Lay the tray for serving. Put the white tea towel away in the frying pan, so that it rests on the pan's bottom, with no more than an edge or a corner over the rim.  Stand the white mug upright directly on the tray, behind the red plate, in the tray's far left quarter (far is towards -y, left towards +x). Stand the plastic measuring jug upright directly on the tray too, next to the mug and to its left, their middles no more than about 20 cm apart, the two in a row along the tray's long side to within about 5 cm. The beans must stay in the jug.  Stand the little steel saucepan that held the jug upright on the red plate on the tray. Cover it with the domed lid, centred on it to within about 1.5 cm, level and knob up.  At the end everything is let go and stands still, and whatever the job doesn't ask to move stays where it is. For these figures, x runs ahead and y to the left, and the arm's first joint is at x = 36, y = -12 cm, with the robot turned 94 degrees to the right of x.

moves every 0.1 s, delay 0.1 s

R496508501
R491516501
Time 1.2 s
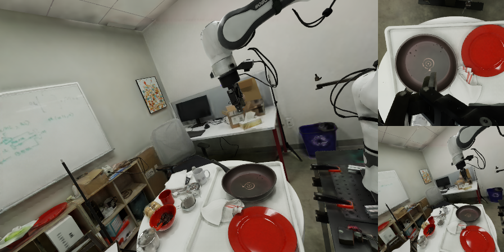C512 R545542409513599500456506411087e644472355

R478537503500499502500
R467556504
R459572504500499503500
R454581504499499503500
R452583504499499503500
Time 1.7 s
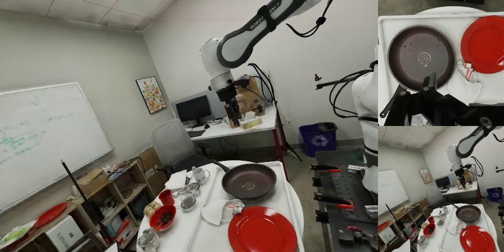C512 R535561411510600501458505409087e636472360

R451583504499499503500
R451582504499500503500
R450581505499500503500
R450581506500500503500
R449581508500499503500
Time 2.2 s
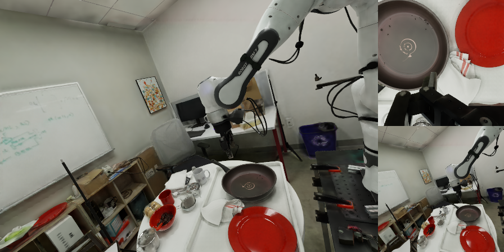C512 R519592412505600499459502409087e616474371

R447580510501499503500
R445580510501499503500
R449572510
R453564510501499502500
R462547510
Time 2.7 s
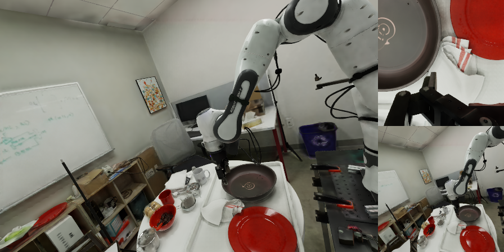C512 R504621413502600499461500408087e595484383

R470532510
R479516509
R486505508
R490499508
R493497507
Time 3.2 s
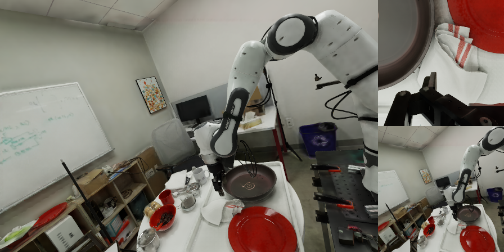C512 R498629414501600498462498407087e586491388

R495498507
R496499506
R497499505
R498500503
R498501502
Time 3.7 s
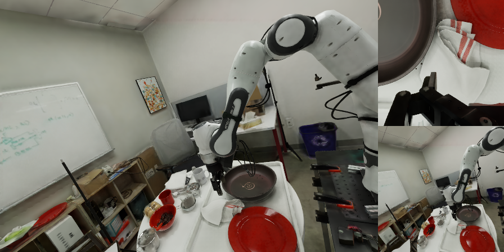C512 R497628415501600500462500408087e586491387

hold
hold
hold
hold
hold
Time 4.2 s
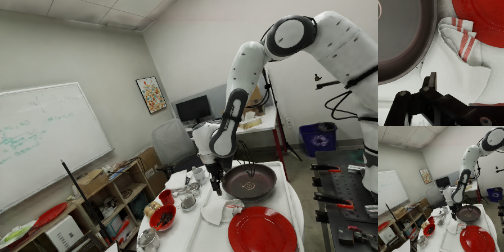C512 R497629415501600500461501408087e585493388

hold
R502506499
R502513499
R504530499500501501493
R505545498500501501493
R506553498500502501490
R507555497
R505550498
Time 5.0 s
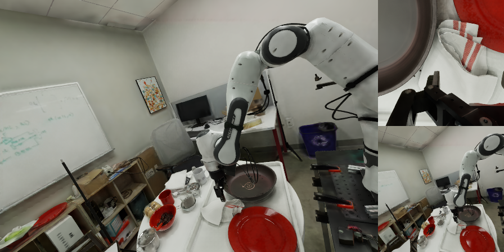C512 R498643415501600500460500408076e580498390

R502543499
R499531500
R497522501
R496512501500500501460
R496505501500500501460
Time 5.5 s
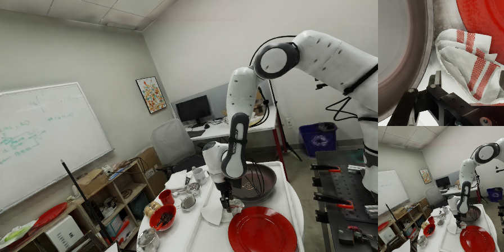C512 R500656414501600500460500408074e574505392

R497501501500500501460
R499501500500500501460
R503504499500500500460
R506507498500500499460
R507507498499500499460
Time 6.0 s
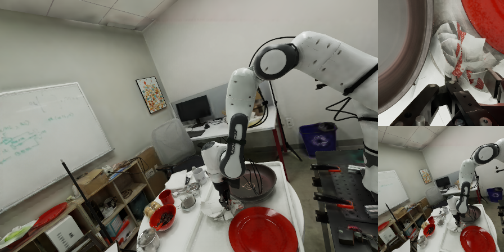C512 R497654415500600500460500408041e574506392

R506507498499501499460
R506506498499501499460
R506506498
R506506498
R506506498
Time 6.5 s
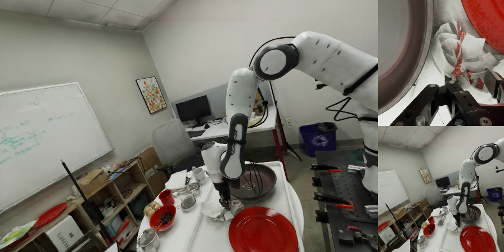C512 R497654415500600500460500408041e574505392

R506506498
R506506498
R506506498
R506497497
R505489497
R506468497
R506448497
R511424502
R516405508
R530399517
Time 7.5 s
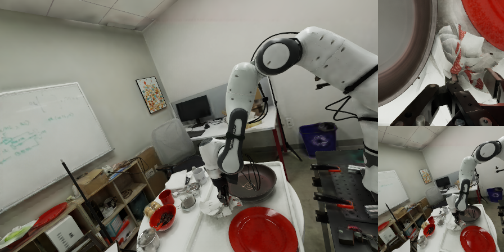C512 R497643417501600501460502409040e580499391

R543402525
R561423535
R572445539498498501490
R579467540497498501490
R581481540497498501490
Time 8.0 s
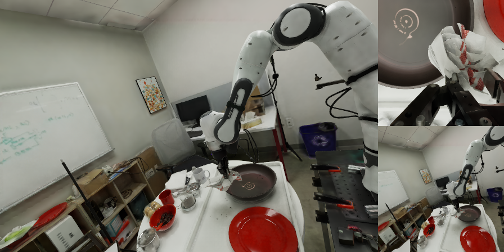C512 R515620433502600502458503409039e596485389

R577498538498498501490
R571511536498498503490
R558533526499498503490
R547550517499498504490
R532559508499498504490
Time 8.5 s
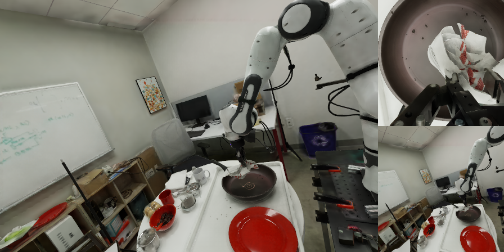C512 R542629448503600501458502409039e603483393

R521562503499498503490
R512552502499498503490
R506541503500498503490
R503532500
R503534493498498501490
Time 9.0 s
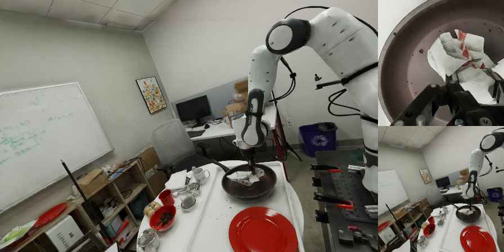C512 R549644450501600502458502409039e599489401

R502530490497498500490
R501523491497498500490
R501519492497498500490
R501518492497498499490
R501518492497498499490
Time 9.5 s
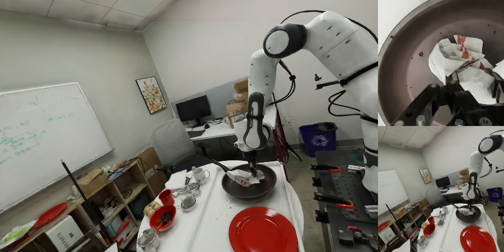C512 R549647450500600502458502409039e598491402

R501518492497498499490
R501518492497498499490
R501518492497498499490
R501518492497498499490
R501518492497498499490
R501518492497498499490
R501518492497498499490
R501518492497498499490
R501518492497498499537
R501518492497498499537
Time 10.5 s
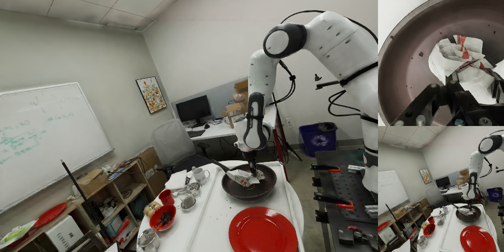C512 R549647450500600502458502409039e597491403

R501518492497498499537
R500515494498498500529
R500511495498498500521
R499508497498498500512
R496502501
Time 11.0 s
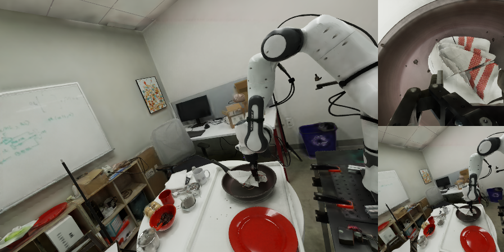C512 R551653447502600500459501409076e596493404

R494495504
R493492504
R495492502
R498493500
R501494499
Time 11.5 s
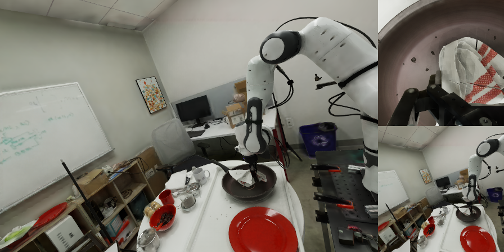C512 R549653448501600500460500408076e595495405

R503495499
R503496499
R503497498
R504498496
R504499496
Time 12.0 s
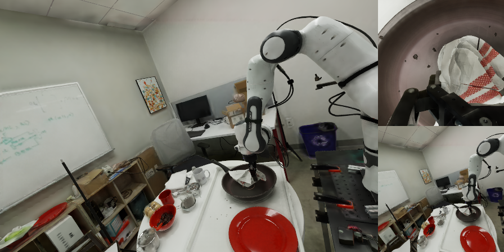C512 R549652449500600500460500408076e595494405

R503499496
R502499498
hold
hold
hold
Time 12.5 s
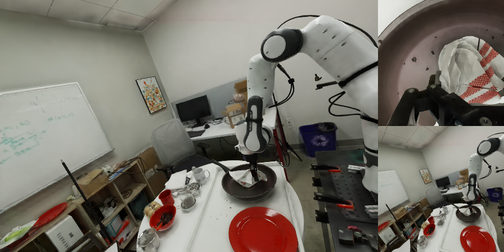C512 R549652448501600500460500408076e596493404

R500492500
R500483500
R499465500
R498450500
R478444498501498502495
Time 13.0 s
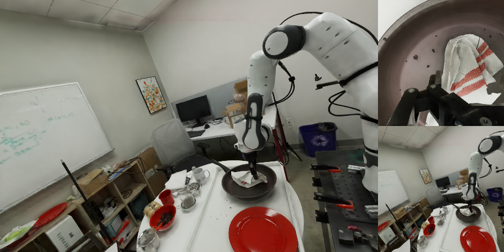C512 R549646448501600499460500408076e598490401

R459443496502496503495
R436459493503493504490
R420476493503492504495
R409491494503492504490
R405501496503493504495
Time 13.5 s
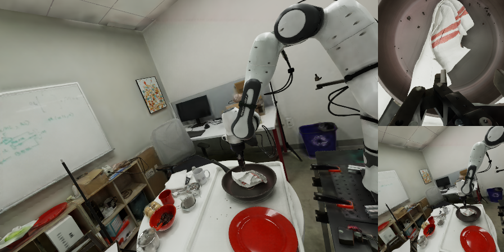C512 R529628445496600502469501405065e600485394

R402508500504493504489
R401512503504493504493
R400513505504493503489
R399513505504493503494
R398512506505493503490
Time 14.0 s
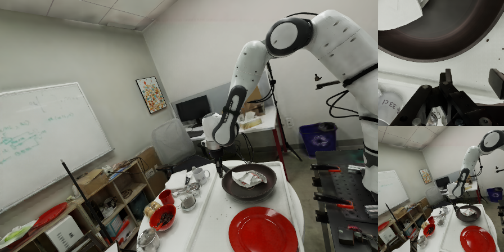C512 R496625441488599504481502402048e588493395

R397512506505493503494
R398513506506493503490
R398514506506493503494
R408515507506494503492
R417516508505495503500
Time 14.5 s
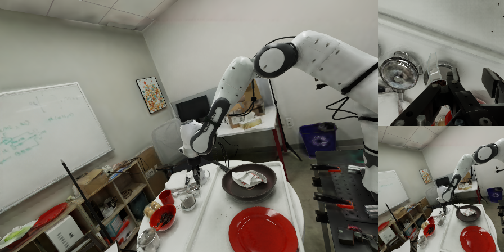C512 R463622438483598506492505400036e575508396

R436517510505497502500
R451518511504498502500
R468518512504499501500
R479517511504499500500
R487515510504499499500
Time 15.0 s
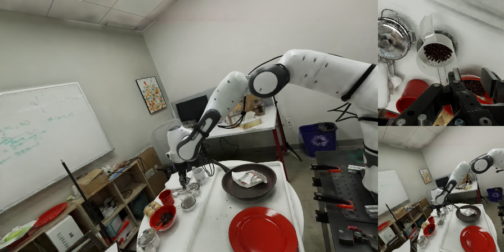C512 R447623439480598507494506400033e567520396

R491514508504499499500
R492513507504499499500
R493513506503499499500
R494512505
R495509504
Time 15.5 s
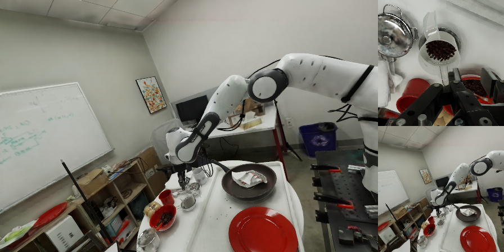C512 R446626440481598508496508400033e565524397

R496504503
R498499502
R499496501
R501496500
R502498500
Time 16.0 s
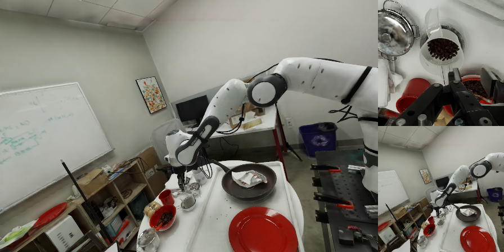C512 R444627441480598509496509400033e564527397

R503499499
R503500499
R503500499
R503499499
R503499500
R503499500
R501508500
R499517501
R494533503
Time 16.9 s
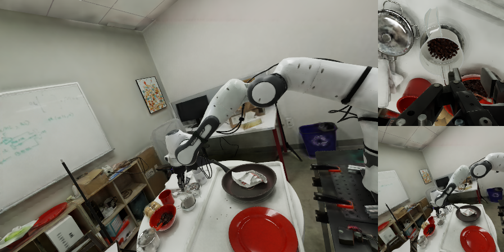C512 R445628441481598509495508400033e564529397

R489548504
R484551506
R481548507
R480538508502500503500
R481529509502500504500
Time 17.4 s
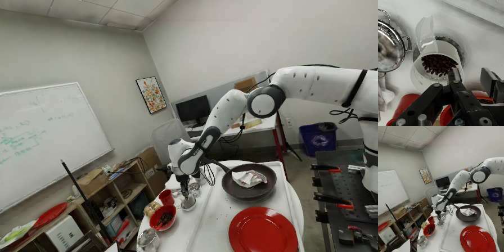C512 R444643441483598508495508400033e561538397

R483517508502500504500
R485509507501500503500
R488504506501500503500
R490503505
R492503504501500502467
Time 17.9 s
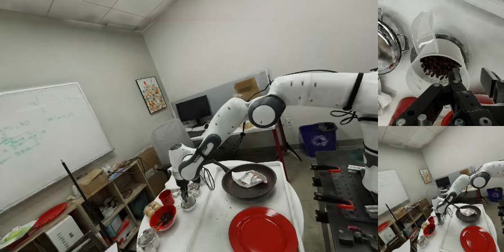C512 R442647442482598509495508400033e560545397

R493503504501500502467
R495504504501500501469
R496503503500500501479
R498502502500500501488
hold
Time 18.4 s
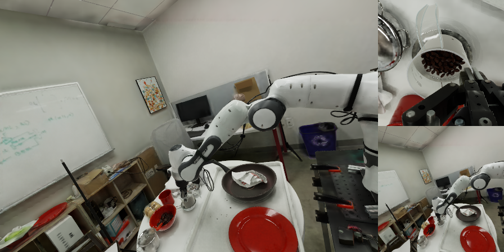C512 R440647443480598510495509401004e560547397

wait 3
R501491499
R501482499
R504462497
R507442496
R521435475499497499497
R538436453499495498497
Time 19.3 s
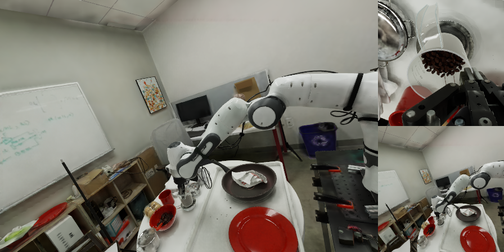C512 R438638443478597511495510401003e561540396

R548453427498492497497
R555470408498490497497
R561486397499488496497
R562494396500488497497
R560493399500488499497
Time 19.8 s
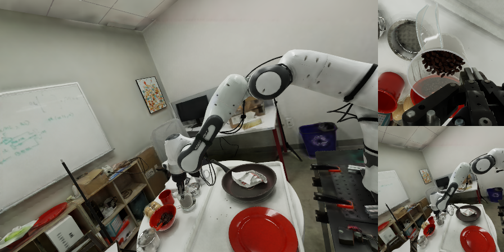C512 R447629415479597507508509401003e565517389

R557489403500488499497
R555496409500488500497
R551505415501488500497
R542522437501491501497
R533535458501495501497
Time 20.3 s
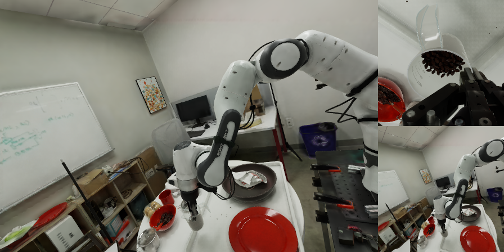C512 R459633382479598503523508403003e569507380

R523534481
R514529494
R507520499
R504513498
R502508497
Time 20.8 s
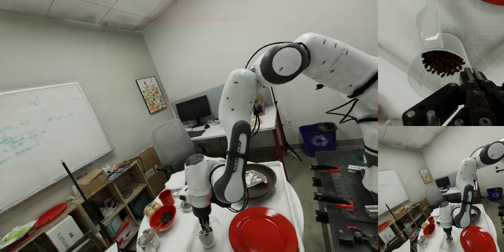C512 R465646378480598503525508404003e566509377

R501505496
R500501495
R500499496
R500499496
R500499496
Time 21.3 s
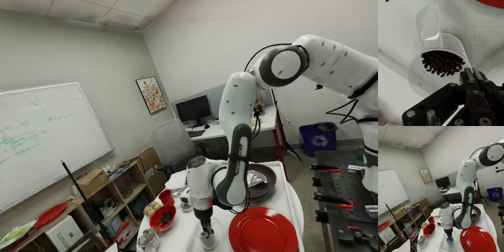C512 R465647378480598504525509404003e566510377

R500499496
R500499496
R501499496
R502499497
R502499498
R503499499
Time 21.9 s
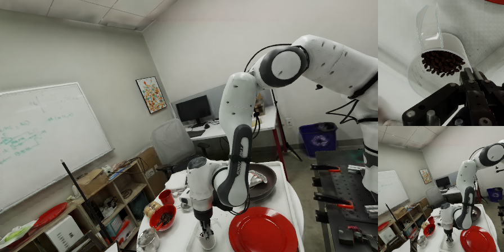C512 R464647377478597504525509404003e565510377

R503499499
R504499499
R504499499
R504499499499500499529
R504499499499500499529
R503499499499500499527
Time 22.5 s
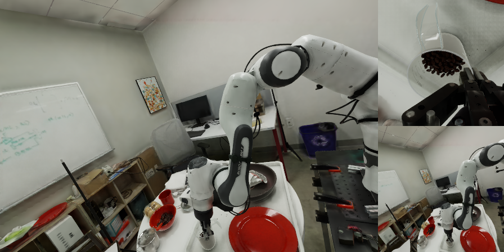C512 R465648377478597504525509404014e566510377

R501497500500500500518
R499495500500500500509
R498495500
R499496500
R500497500
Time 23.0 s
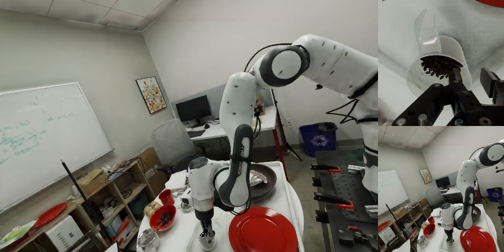C512 R465647377478597504525509404032e566510377

hold
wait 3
R503492500
R505483500
R506463502
R507447505
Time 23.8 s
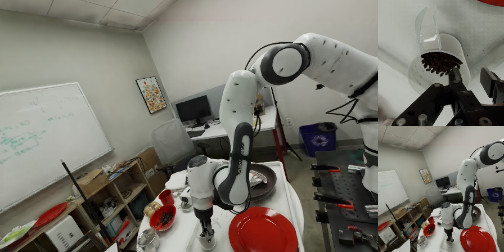C512 R465644377478597504525509404032e568507377

R499450529498504501500
R492459553497507502500
R484482574496509504500
R477501585495509504500
R470514587495509505500
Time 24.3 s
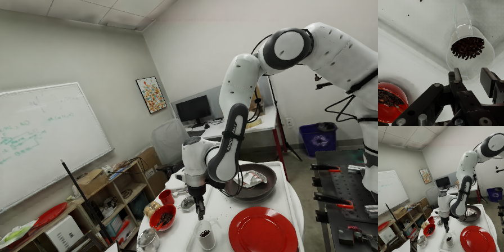C512 R464629396475597504515508401032e574502384

R462521584494509505500
R457524582494509506500
R454525582494509506500
R456523574495508506500
R458522567495507506500
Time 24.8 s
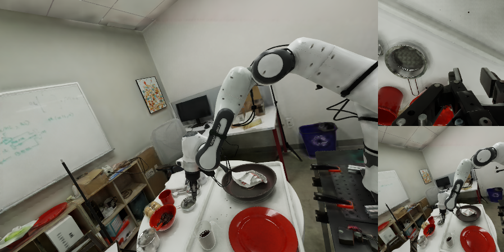C512 R456632428471596504500504400032e572512397

R464519548496505505500
R470517534496503504500
R476514518497501503500
R481511509498500502500
R485509504
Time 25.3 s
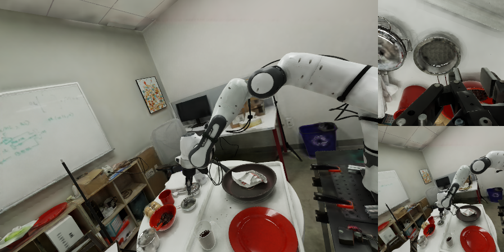C512 R450635441468595503494501400032e570523403

R488508502
R490508502
R491508502
R492508503
R493505503
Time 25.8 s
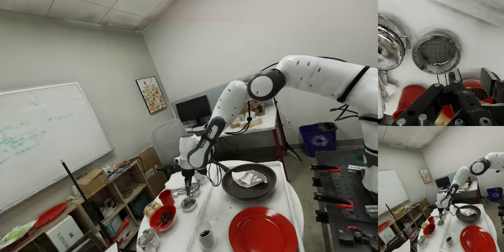C512 R448637441467594502495500400032e569525404

R495502503
R497499502
R499497501
R501497501
R502498500
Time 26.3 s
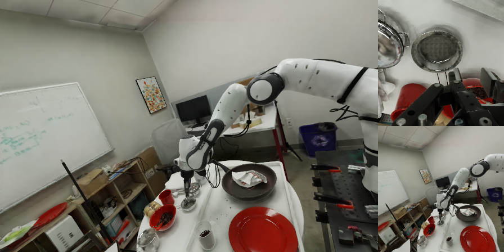C512 R446638441466594502495500400032e568528404

R503499500
R503500500
R503500500
R503499500
R503499500
R503499500
R503499499
R503499499
R503499499
R500506499
R497513500
R490530500
R483547500
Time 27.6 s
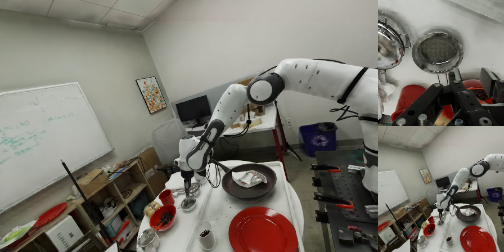C512 R447639441467595502495500400032e567531403

R477556502
R472558504
R473550506
R475541508
R478530509501500503500
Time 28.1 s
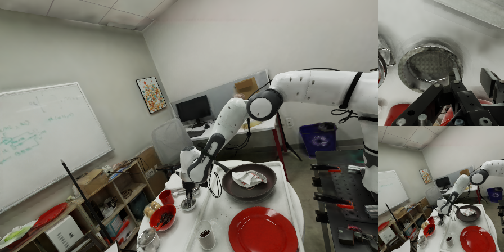C512 R443656439469595501495500400032e563544402

R481524510
R485516509
R488511509
R491508508
R493506507
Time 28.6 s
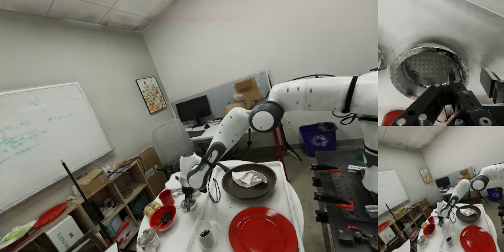C512 R440661440468595502496500400032e562554401

R495506507500501501468
R495507506500501501468
R495505506500501502470
R494502506500501502480
R495498504500500502489
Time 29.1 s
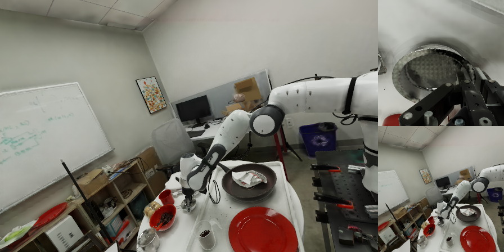C512 R439663441467594502495500400011e561557401

R497499502500500501490
R499499500500500501490
hold
hold
hold
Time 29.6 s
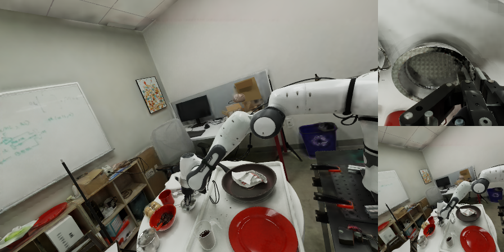C512 R438662442466594502495501400010e561558400

hold
hold
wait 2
R503499499500504500490
R504497498500507500490
R506495496500513499490
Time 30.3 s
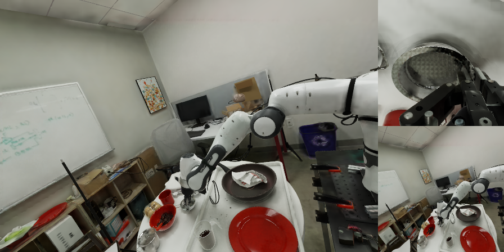C512 R437662442465594502494500400010e561558400

R509493494500518498490
R511492493500521497490
R513489493500523497490
R514479494501521498490
R514469496501518498490
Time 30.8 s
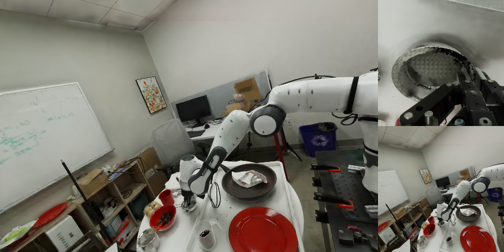C512 R438662438466594508474499404010e560551397

R521449494501513498490
R528432492501509498490
R544424481500507498490
R559422470500507497490
R575439455500509497490
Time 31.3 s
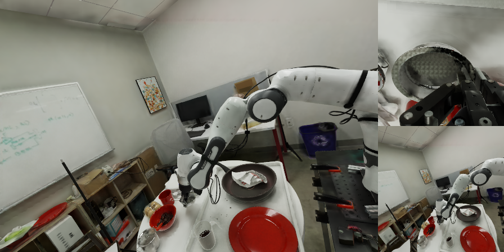C512 R441644434465593512466499406010e562532392

R588458443500512496490
R598479435500513495490
R603493431499514495490
R599494433500514497490
R592488437500515499490
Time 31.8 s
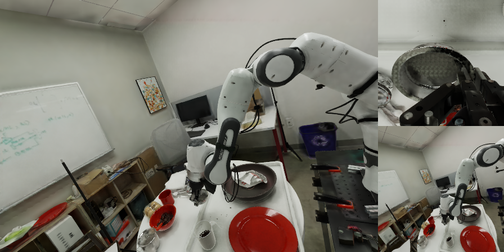C512 R466637410470594515456500410010e570506377

R587484439500515500490
R583481439500514501490
R580482438500514501490
R578484438499514501490
R570502441499512501490
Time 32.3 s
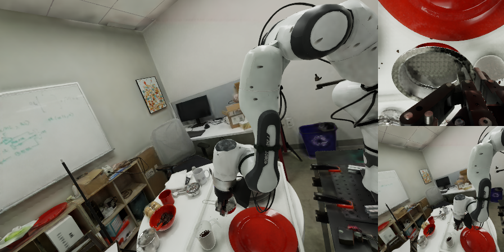C512 R494637385474594521444502417010e578494355

R563520446498511502490
R544539463499509502490
R527551480500507502490
R509549495501506502490
R499544501501505502490
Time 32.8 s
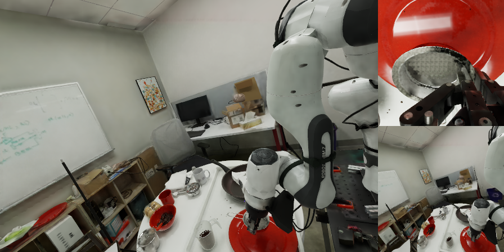C512 R513649368476595521439502421010e581496340

R492533503500504503490
R487524503500504503490
R486516503499504503490
R487511502499504503490
R488506500499503503490
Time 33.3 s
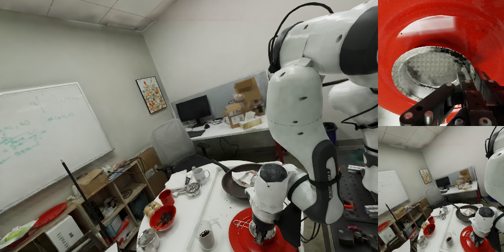C512 R514660369476594522438502421010e573505336

R489502500499503502490
R489500500499503502490
R489499500499504502490
R490498501499504502490
R490499501499504502490
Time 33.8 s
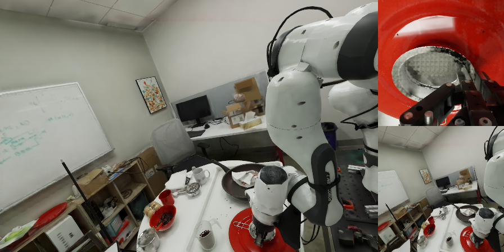C512 R513660369475594522438502422010e572507336

R492499500499503501490
R495500500
R498501500
hold
hold
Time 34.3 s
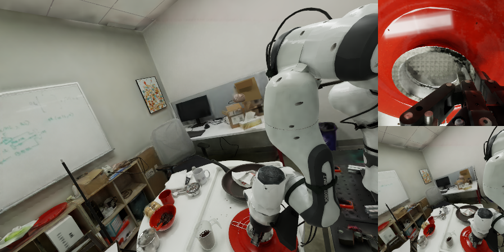C512 R510660369474594522436500423010e572507337

hold
hold
hold
hold
hold
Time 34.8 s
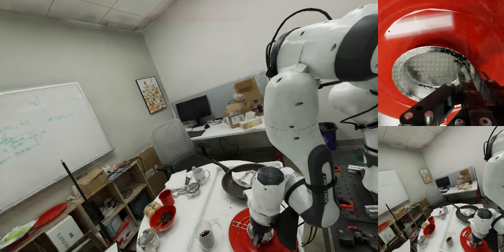C512 R511661369475594522436500423010e572507337

R501499500500500500516
R501498500500500500516
R501498500500500500516
R501498500500500500508
hold
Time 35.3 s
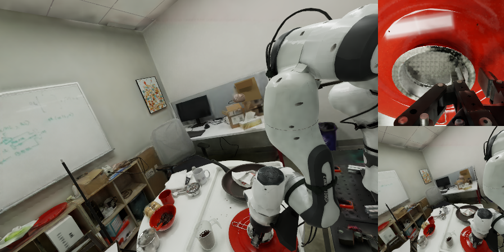C512 R511661369475594522436500423026e572507337

hold
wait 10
R503492499
R505484497
R504464500
R503447503
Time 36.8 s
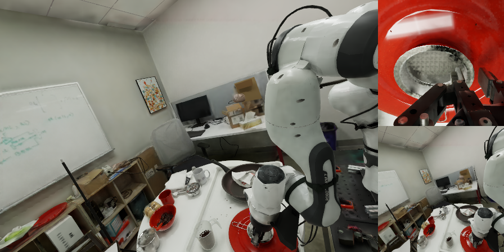C512 R511658369475594522435500424026e574504338

R490446526501499501500
R479452546
R468467566501498501500
R461479579501497501500
R454487584502496501500
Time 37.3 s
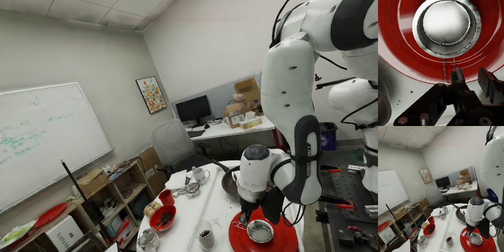C512 R505641384474594523434500425026e580494348

R449492582501496501500
R447495580501496501500
R445496578502496501500
R444499579502496502500
R444502579502495502500
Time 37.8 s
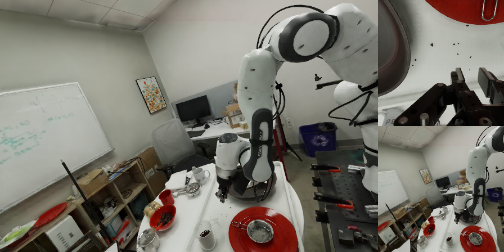C512 R491635415472593524434499425026e577496369

R444506580502495501505
R443508582503496501505
R442508583503496501505
R441509583503496502500
R442510582502496502500
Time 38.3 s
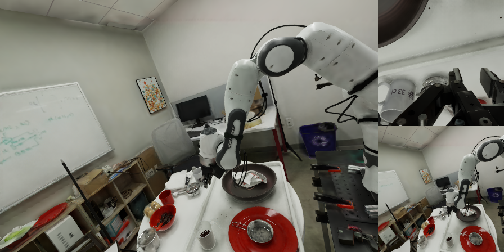C512 R475631444470592525436500423032e574504387

R442510583502497502500
R447512576502498502500
R451513569502498502500
R460515552501498502500
R467516538
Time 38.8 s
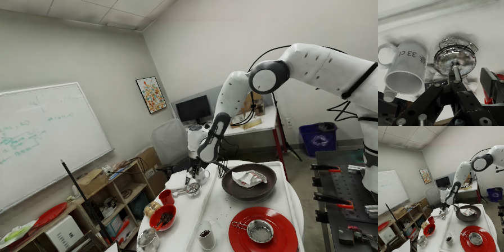C512 R461628469469591526437501422032e571516400

R476517524
R483516515
R488516510
R492515508
R494514508
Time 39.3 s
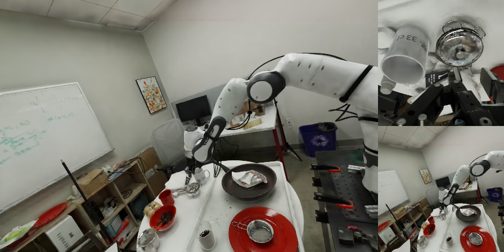C512 R457629473469591526438501422032e569524403

R495514508
R495512507
R496509506
R496504503
R497500501
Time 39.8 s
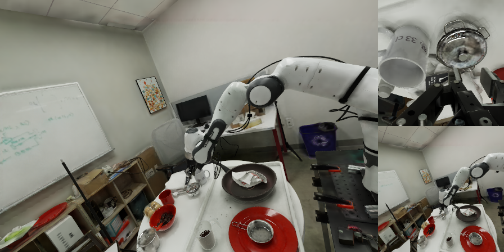C512 R456633475468591526438500421032e568527405

R498498499
R500497499
R502498499
R502499499
R503499499
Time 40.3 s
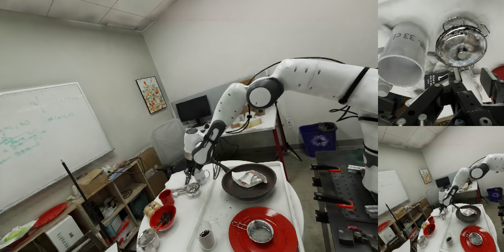C512 R455633475467591526438500421032e568530405

R503499499
R503499499
R503499499
R503499499
R499507501
R496516503
R489531507
R481545512
R478547515
R477543515
R479534514
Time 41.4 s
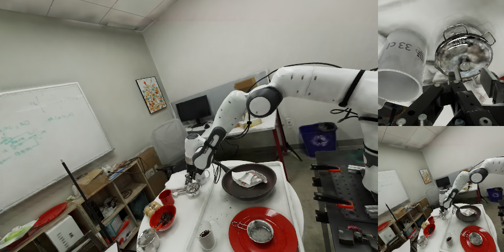C512 R453644477469592525438500421032e566539406

R481525512
R485515510
R488508507
R491504505
R493502504
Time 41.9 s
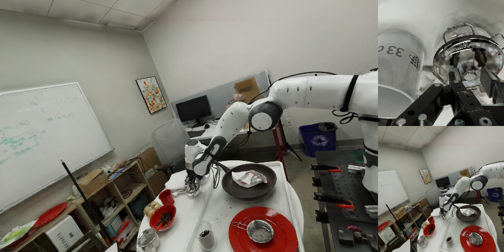C512 R450650479468591526438500421032e565551407

R494502503
R495503502
R495503502500500501468
R496501502500500501468
R497500502501500501470
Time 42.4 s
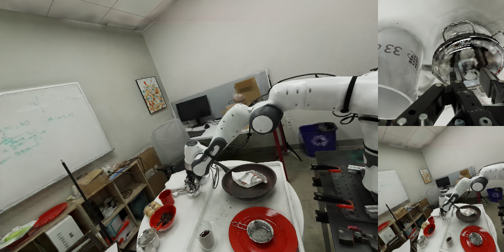C512 R449651480468591526438500421020e565553407

R499499501500500500480
R500499500500500500484
R501499500500500500484
R501499500500500500484
hold
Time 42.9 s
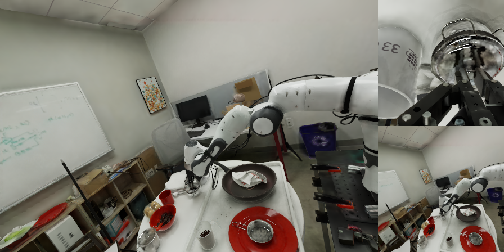C512 R448651480467591526438500421016e565553407

R501491500
R502483499
R513469490
R516469489
R530460478
R545464458
R559469439
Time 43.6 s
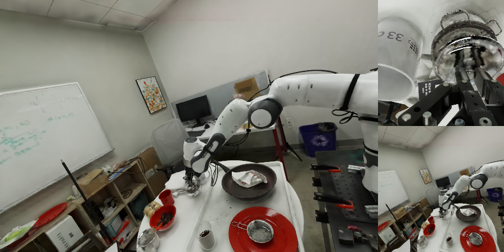C512 R449642478465590526439499421016e565542405

R570480422499502497490
R586499409498504494490
R601518402497505491490
R609528401496505491490
R610525405496505492490
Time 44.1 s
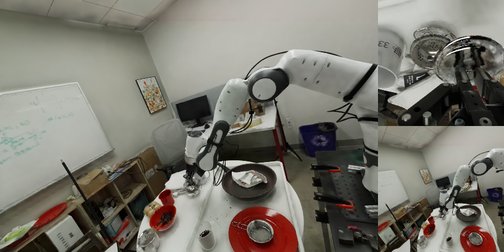C512 R459634452463589527439499420016e567517392

R600511411498505495490
R586494417499505498490
R577485418499505500490
R573483418499505501490
R571484420498505501490
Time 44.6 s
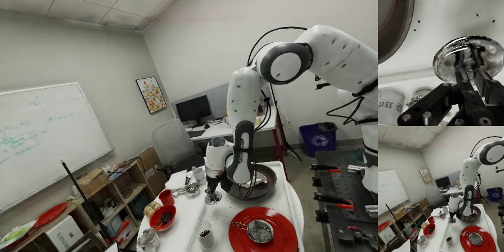C512 R484640421468591528438502422016e571503370

R570486421498505501490
R569488422498505502490
R567494426498505502490
R567500428498505502490
R560507441498505502490
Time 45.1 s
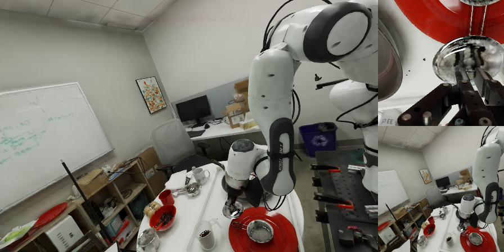C512 R503640392470591529436503423016e578496347

R553511453498504502490
R540510471498504503490
R530508486499504503490
R520504496499504503490
R513501500499504503490
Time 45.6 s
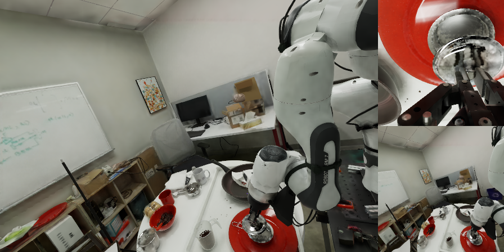C512 R515645378470591528436503423016e582496336

R509498500499503503490
R508497499499503503490
R508497499499503502490
R509497499499503502490
R508497499499502502490
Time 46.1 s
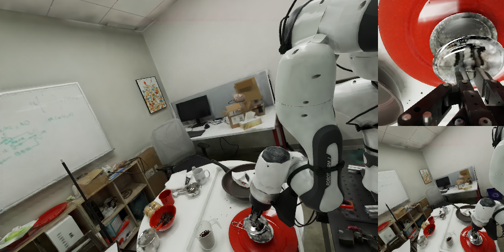C512 R516645378470591529434502424016e582497335

R506497500
R504497500
R501497500
R500497500
R499497500
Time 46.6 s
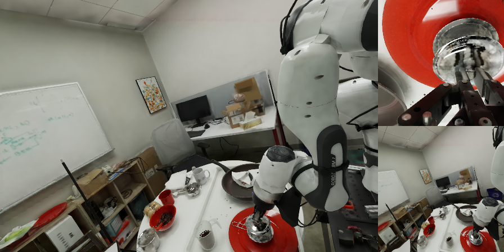C512 R518645378469591529433501425016e582497334

R499497500
R499498499
R500499499
hold
hold
hold
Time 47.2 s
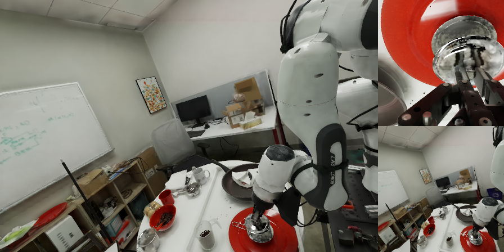C512 R518644378468590529433500426016e582497335

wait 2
R501507500
R501514500
R500522501
R500529501
R497529503
R494526503
R492523502
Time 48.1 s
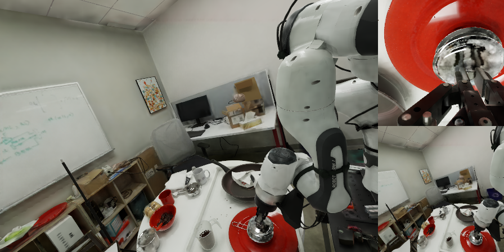C512 R520649378470591528434501425016e580499335

R491520501
R492517500
R492514500
R493512500
R493511500
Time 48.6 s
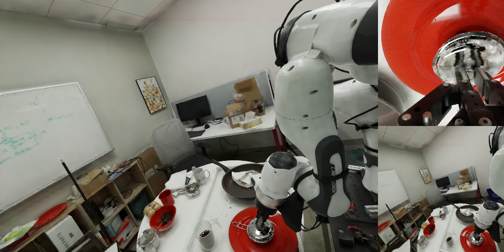C512 R519651378470591529434502425016e577502335

R493511500
R493511500
R494510500
R496508501
R498505501
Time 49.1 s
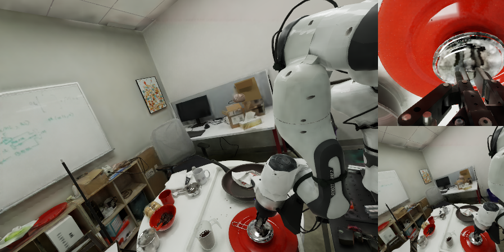C512 R518654378469591528434501425016e575504335

hold
hold
hold
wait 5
R501500499500500499516
R501500499500500499516
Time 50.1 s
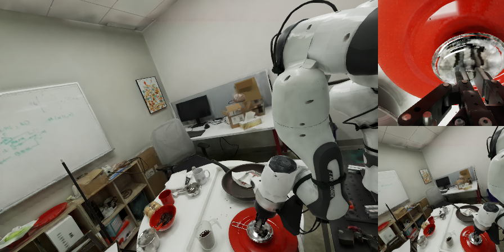C512 R517654379468590528434500425016e575505334

R501500499500501499516
R502499500500501499509
R502499501
R502499501
R502499501
R502499501
R502499501
R502499501
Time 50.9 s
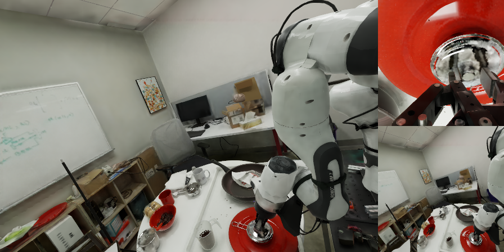C512 R517654378469591528434501425032e575505334

R502499501
R502499501
R501499501
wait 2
R503491498
R506483496
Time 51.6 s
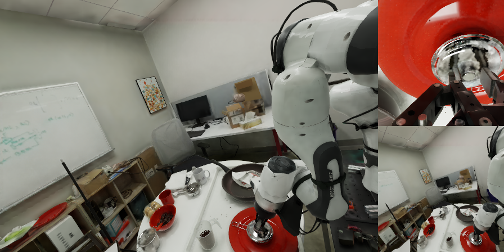C512 R518654378470591529433501426032e576503335

R501464506500499501500
R494445515
R480446539498495501500
R471454557497493500500
R464466571497491500500
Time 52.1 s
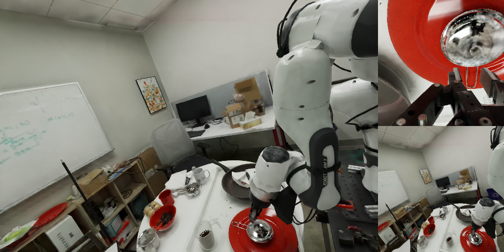C512 R516644386471591529433502426032e580497341

R458473582498490501500
R453478583498490501500
R450480580499489501500
R448481578499489502500
R447481578500489502500
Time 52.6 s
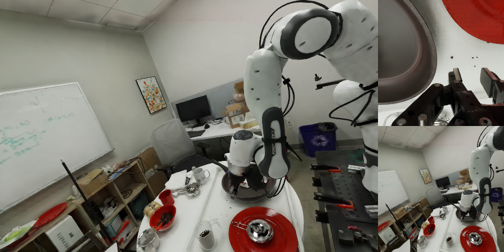C512 R504637418471592524438501421032e580493370

R447482578500489502500
R446484580501489502500
R446487582501489502500
R445491583501490502500
R444494584500490502500
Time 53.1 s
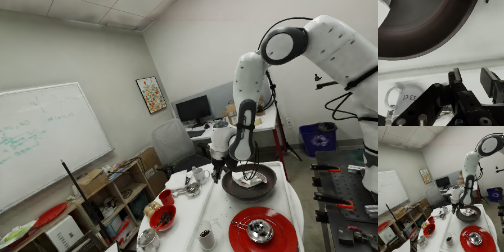C512 R491630446470593521445501416032e584497395

R443495586500490502500
R442496587500490503500
R442495587500491503500
R446497579500492504500
R450498571500493504500
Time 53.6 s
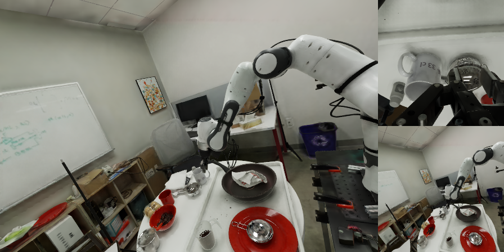C512 R478626475471594517454502411032e584510411

R458500555500495505500
R466501543500496505500
R474502529500497505500
R481501520500498504500
R486500515500498504500
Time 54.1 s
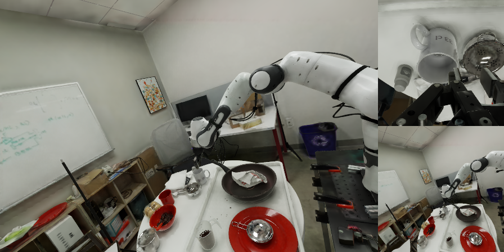C512 R470626487470594516457501410032e581522418

R489498513501498504500
R491498511501498504500
R492498511501498504500
R493499509501499504500
R495500507501499503500
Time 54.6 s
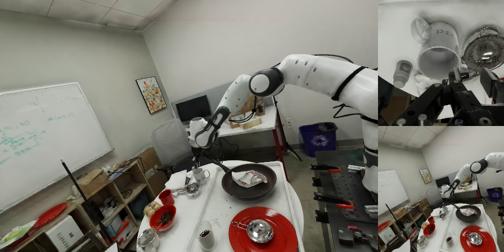C512 R468626489468594515458500409032e581525419

R496500504
R497500502
R498499500
hold
hold
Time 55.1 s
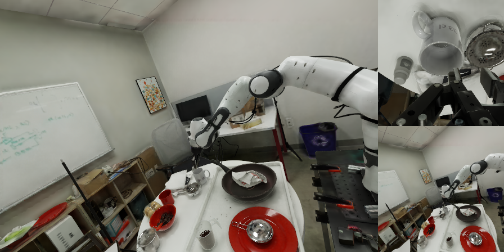C512 R466626490466593516458500409032e581527419

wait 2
R502500499
R502500499
R502500499
R502500499
R502500499
R499508500
R496517502
R490532505500498500500
R484545508500497500500
R480547511
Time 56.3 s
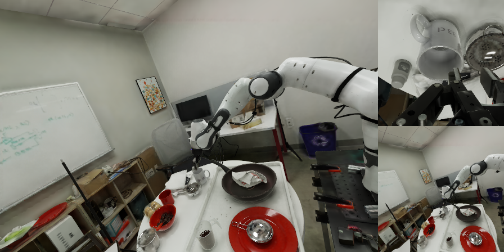C512 R466632490467593514460500408032e579531420

R478545512
R480536511
R482527511
R487516509
R491507508
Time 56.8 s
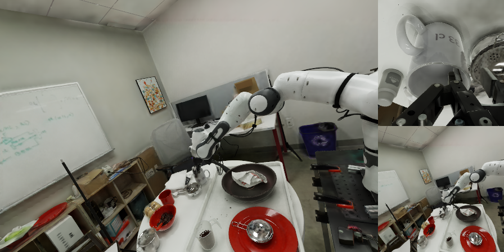C512 R461645492465593514461499408032e576545420

R495503506
R497501505
R498501504500500498468
R499502503500500498468
R498501503500500499470
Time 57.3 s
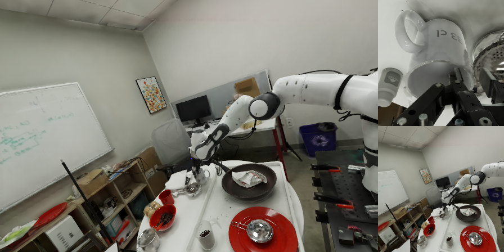C512 R460646493465593514461499408020e575550419

R499501503501500499480
R500500503501500499489
R500500502501500500492
R501500501500500500492
R501500501500500500492
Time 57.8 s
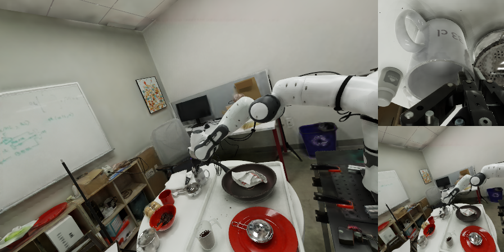C512 R459646493466593514461500408008e574551419

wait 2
R503492503
R504483505
R507464508
R510445511
R518429494
R527421474
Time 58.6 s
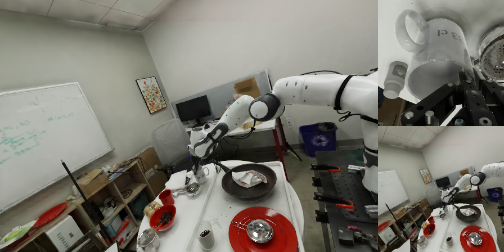C512 R460638498465592516460501408008e576545419

R530435440498494498492
R532451413498491498492
R533472393498489498492
R536489381498489497492
R538499378498489497492
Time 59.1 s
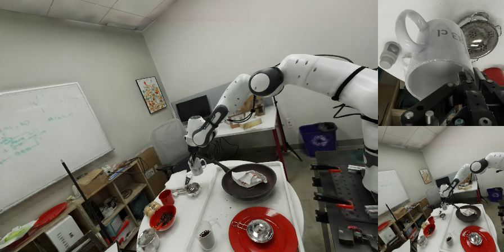C512 R463622477463592512470501405008e581521416

R537496383499489498492
R534488389500489499492
R532483393501490500492
R531481395502490500492
R530481395503490501492
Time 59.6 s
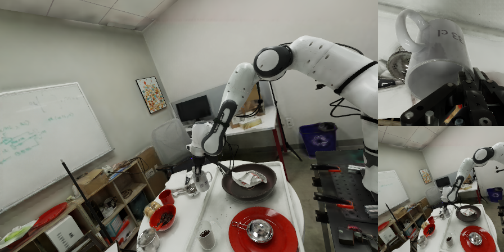C512 R468625439464593504484498401008e583506406

R528495401503489501492
R527509408503490501492
R524526434502493501492
R519537459502496501492
R514533480502498502492
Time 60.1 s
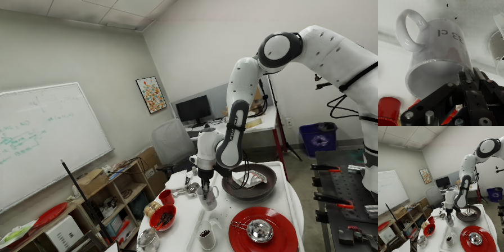C512 R474633410465594500495499400008e581501397

R507527490502499503492
R503518492501500503492
R500510491501500503492
R497504490500500503492
R495500489500499503492
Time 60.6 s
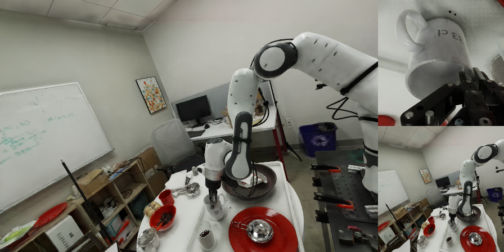C512 R477644410466594502495500400008e576506396

R495499489500499504492
R495500490500499504492
R497499490500499503492
R498499489
R498499489
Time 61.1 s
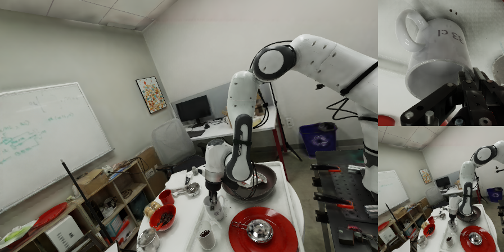C512 R476645410465594502495500400008e575507396

R499499489
R499499488
R499499488
R499499489
R500498491
R502498494
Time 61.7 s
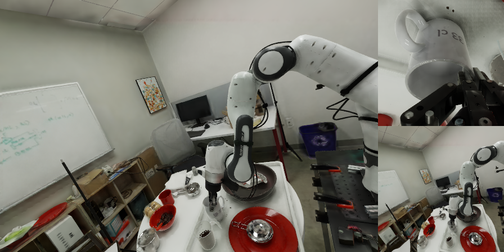C512 R475645408463593502496500400008e575507396

R503498497
R503498498
R503498499
R503498499
R503498499
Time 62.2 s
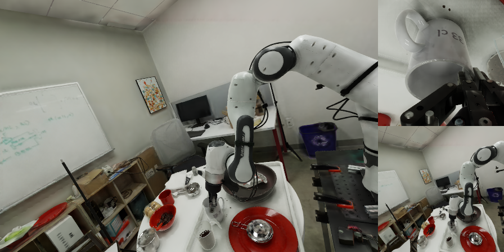C512 R475645407463593501496500400008e574508396

R503498500
R503498500
R503498500
R503498500
R502498500
R501498501
R500498501
R500498501
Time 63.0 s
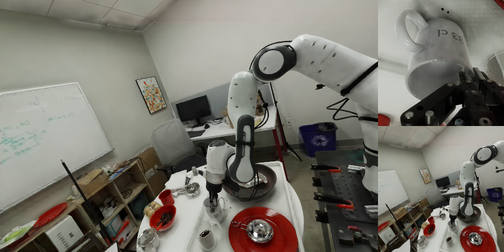C512 R476645407463593501496500400008e575507396

R499498501
R499498501
R499498501
R499498501
R499498501
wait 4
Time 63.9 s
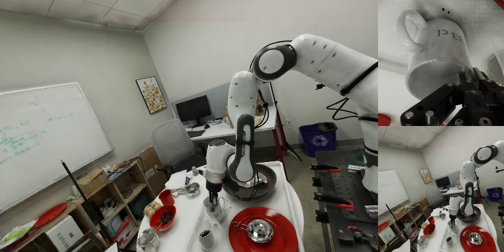C512 R476645407463593501496500400008e575507396

hold
hold
R499501500500500500524
R499501500500500500524
R499501500500500500524
R500503500500500500515
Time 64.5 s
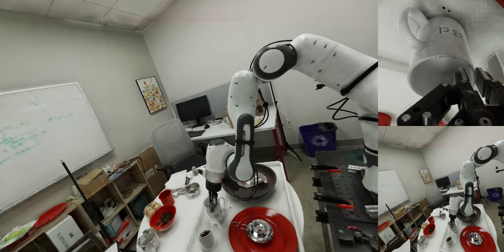C512 R475644408463593502496500400026e575506396

R501505499500500500506
R502505499
R502505499
R501505499
R501505500
R500504500
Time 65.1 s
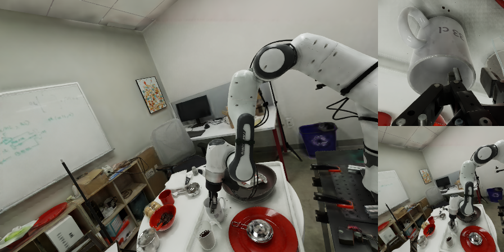C512 R476644407463593501496500400032e575506396

R499503500
R498502501
R498500501
R497499501
R497499501
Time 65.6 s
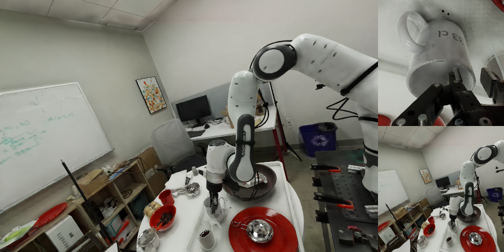C512 R476645407464593501496500400032e575507396

R497499501
R498500501
hold
hold
R502492500
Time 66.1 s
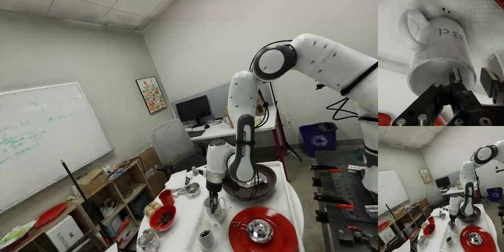C512 R476645407462593502496500400032e576505396

R505485500
R510467499
R515451499
R527432495499505495508
R539420493498509491508
R555416487496517484524
R567417481495523479517
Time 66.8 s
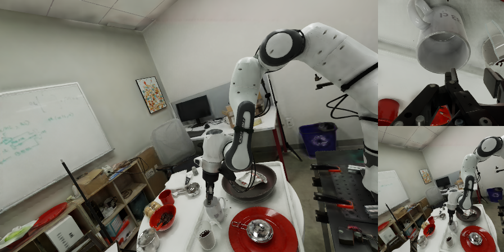C512 R478625408465594502489498401042e586495391

R576422478494527476531
R579425477494528476522
R573435480495526479525
R565445483496523481516
R552461486497517486512
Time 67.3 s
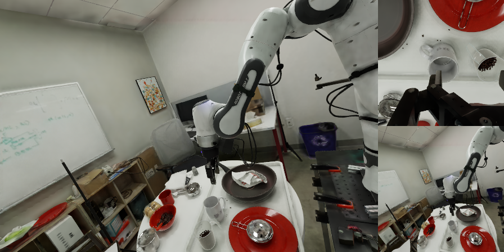C512 R497599402491600502457498410084e603479378

R540474488497513489500
R529487490498508493500
R522495492498505495500
R517499493498503496500
R516499494499502496500
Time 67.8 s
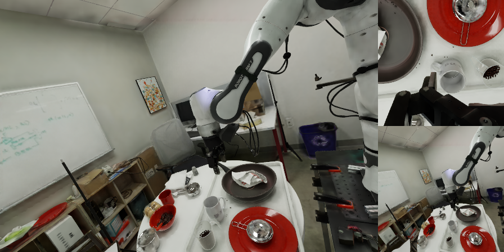C512 R504593400498600501448500414087e610475373

R514499495499501497500
R514498495499501497500
R512498495
R509497497
R506497499
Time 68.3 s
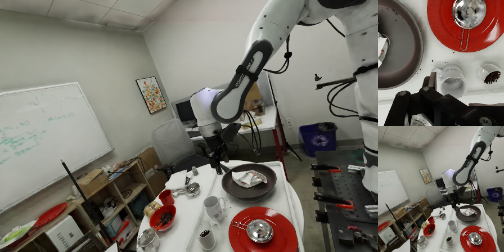C512 R507593398500600500448500415087e611475372

R503498501
hold
hold
R498501500
R498501500
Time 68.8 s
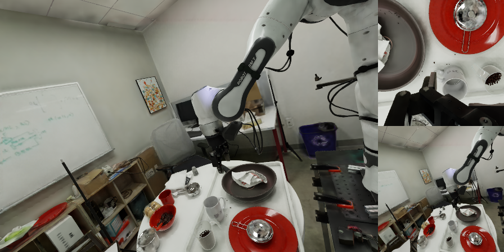C512 R508593398501600500447500415087e612475371

R498501500
R498501500
R498501500
R498501500
R498501500
R498501500
R498501500
R498501500
R498501500
R498501500
R498501500
R498501500
R497500500
R497500500
R497499500
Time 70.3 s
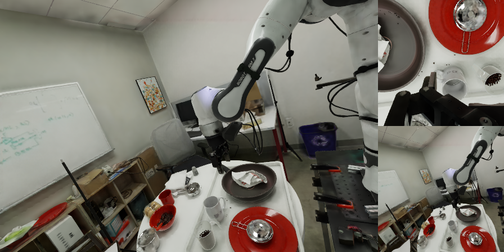C512 R508593398501600500447500415087e612475371

done
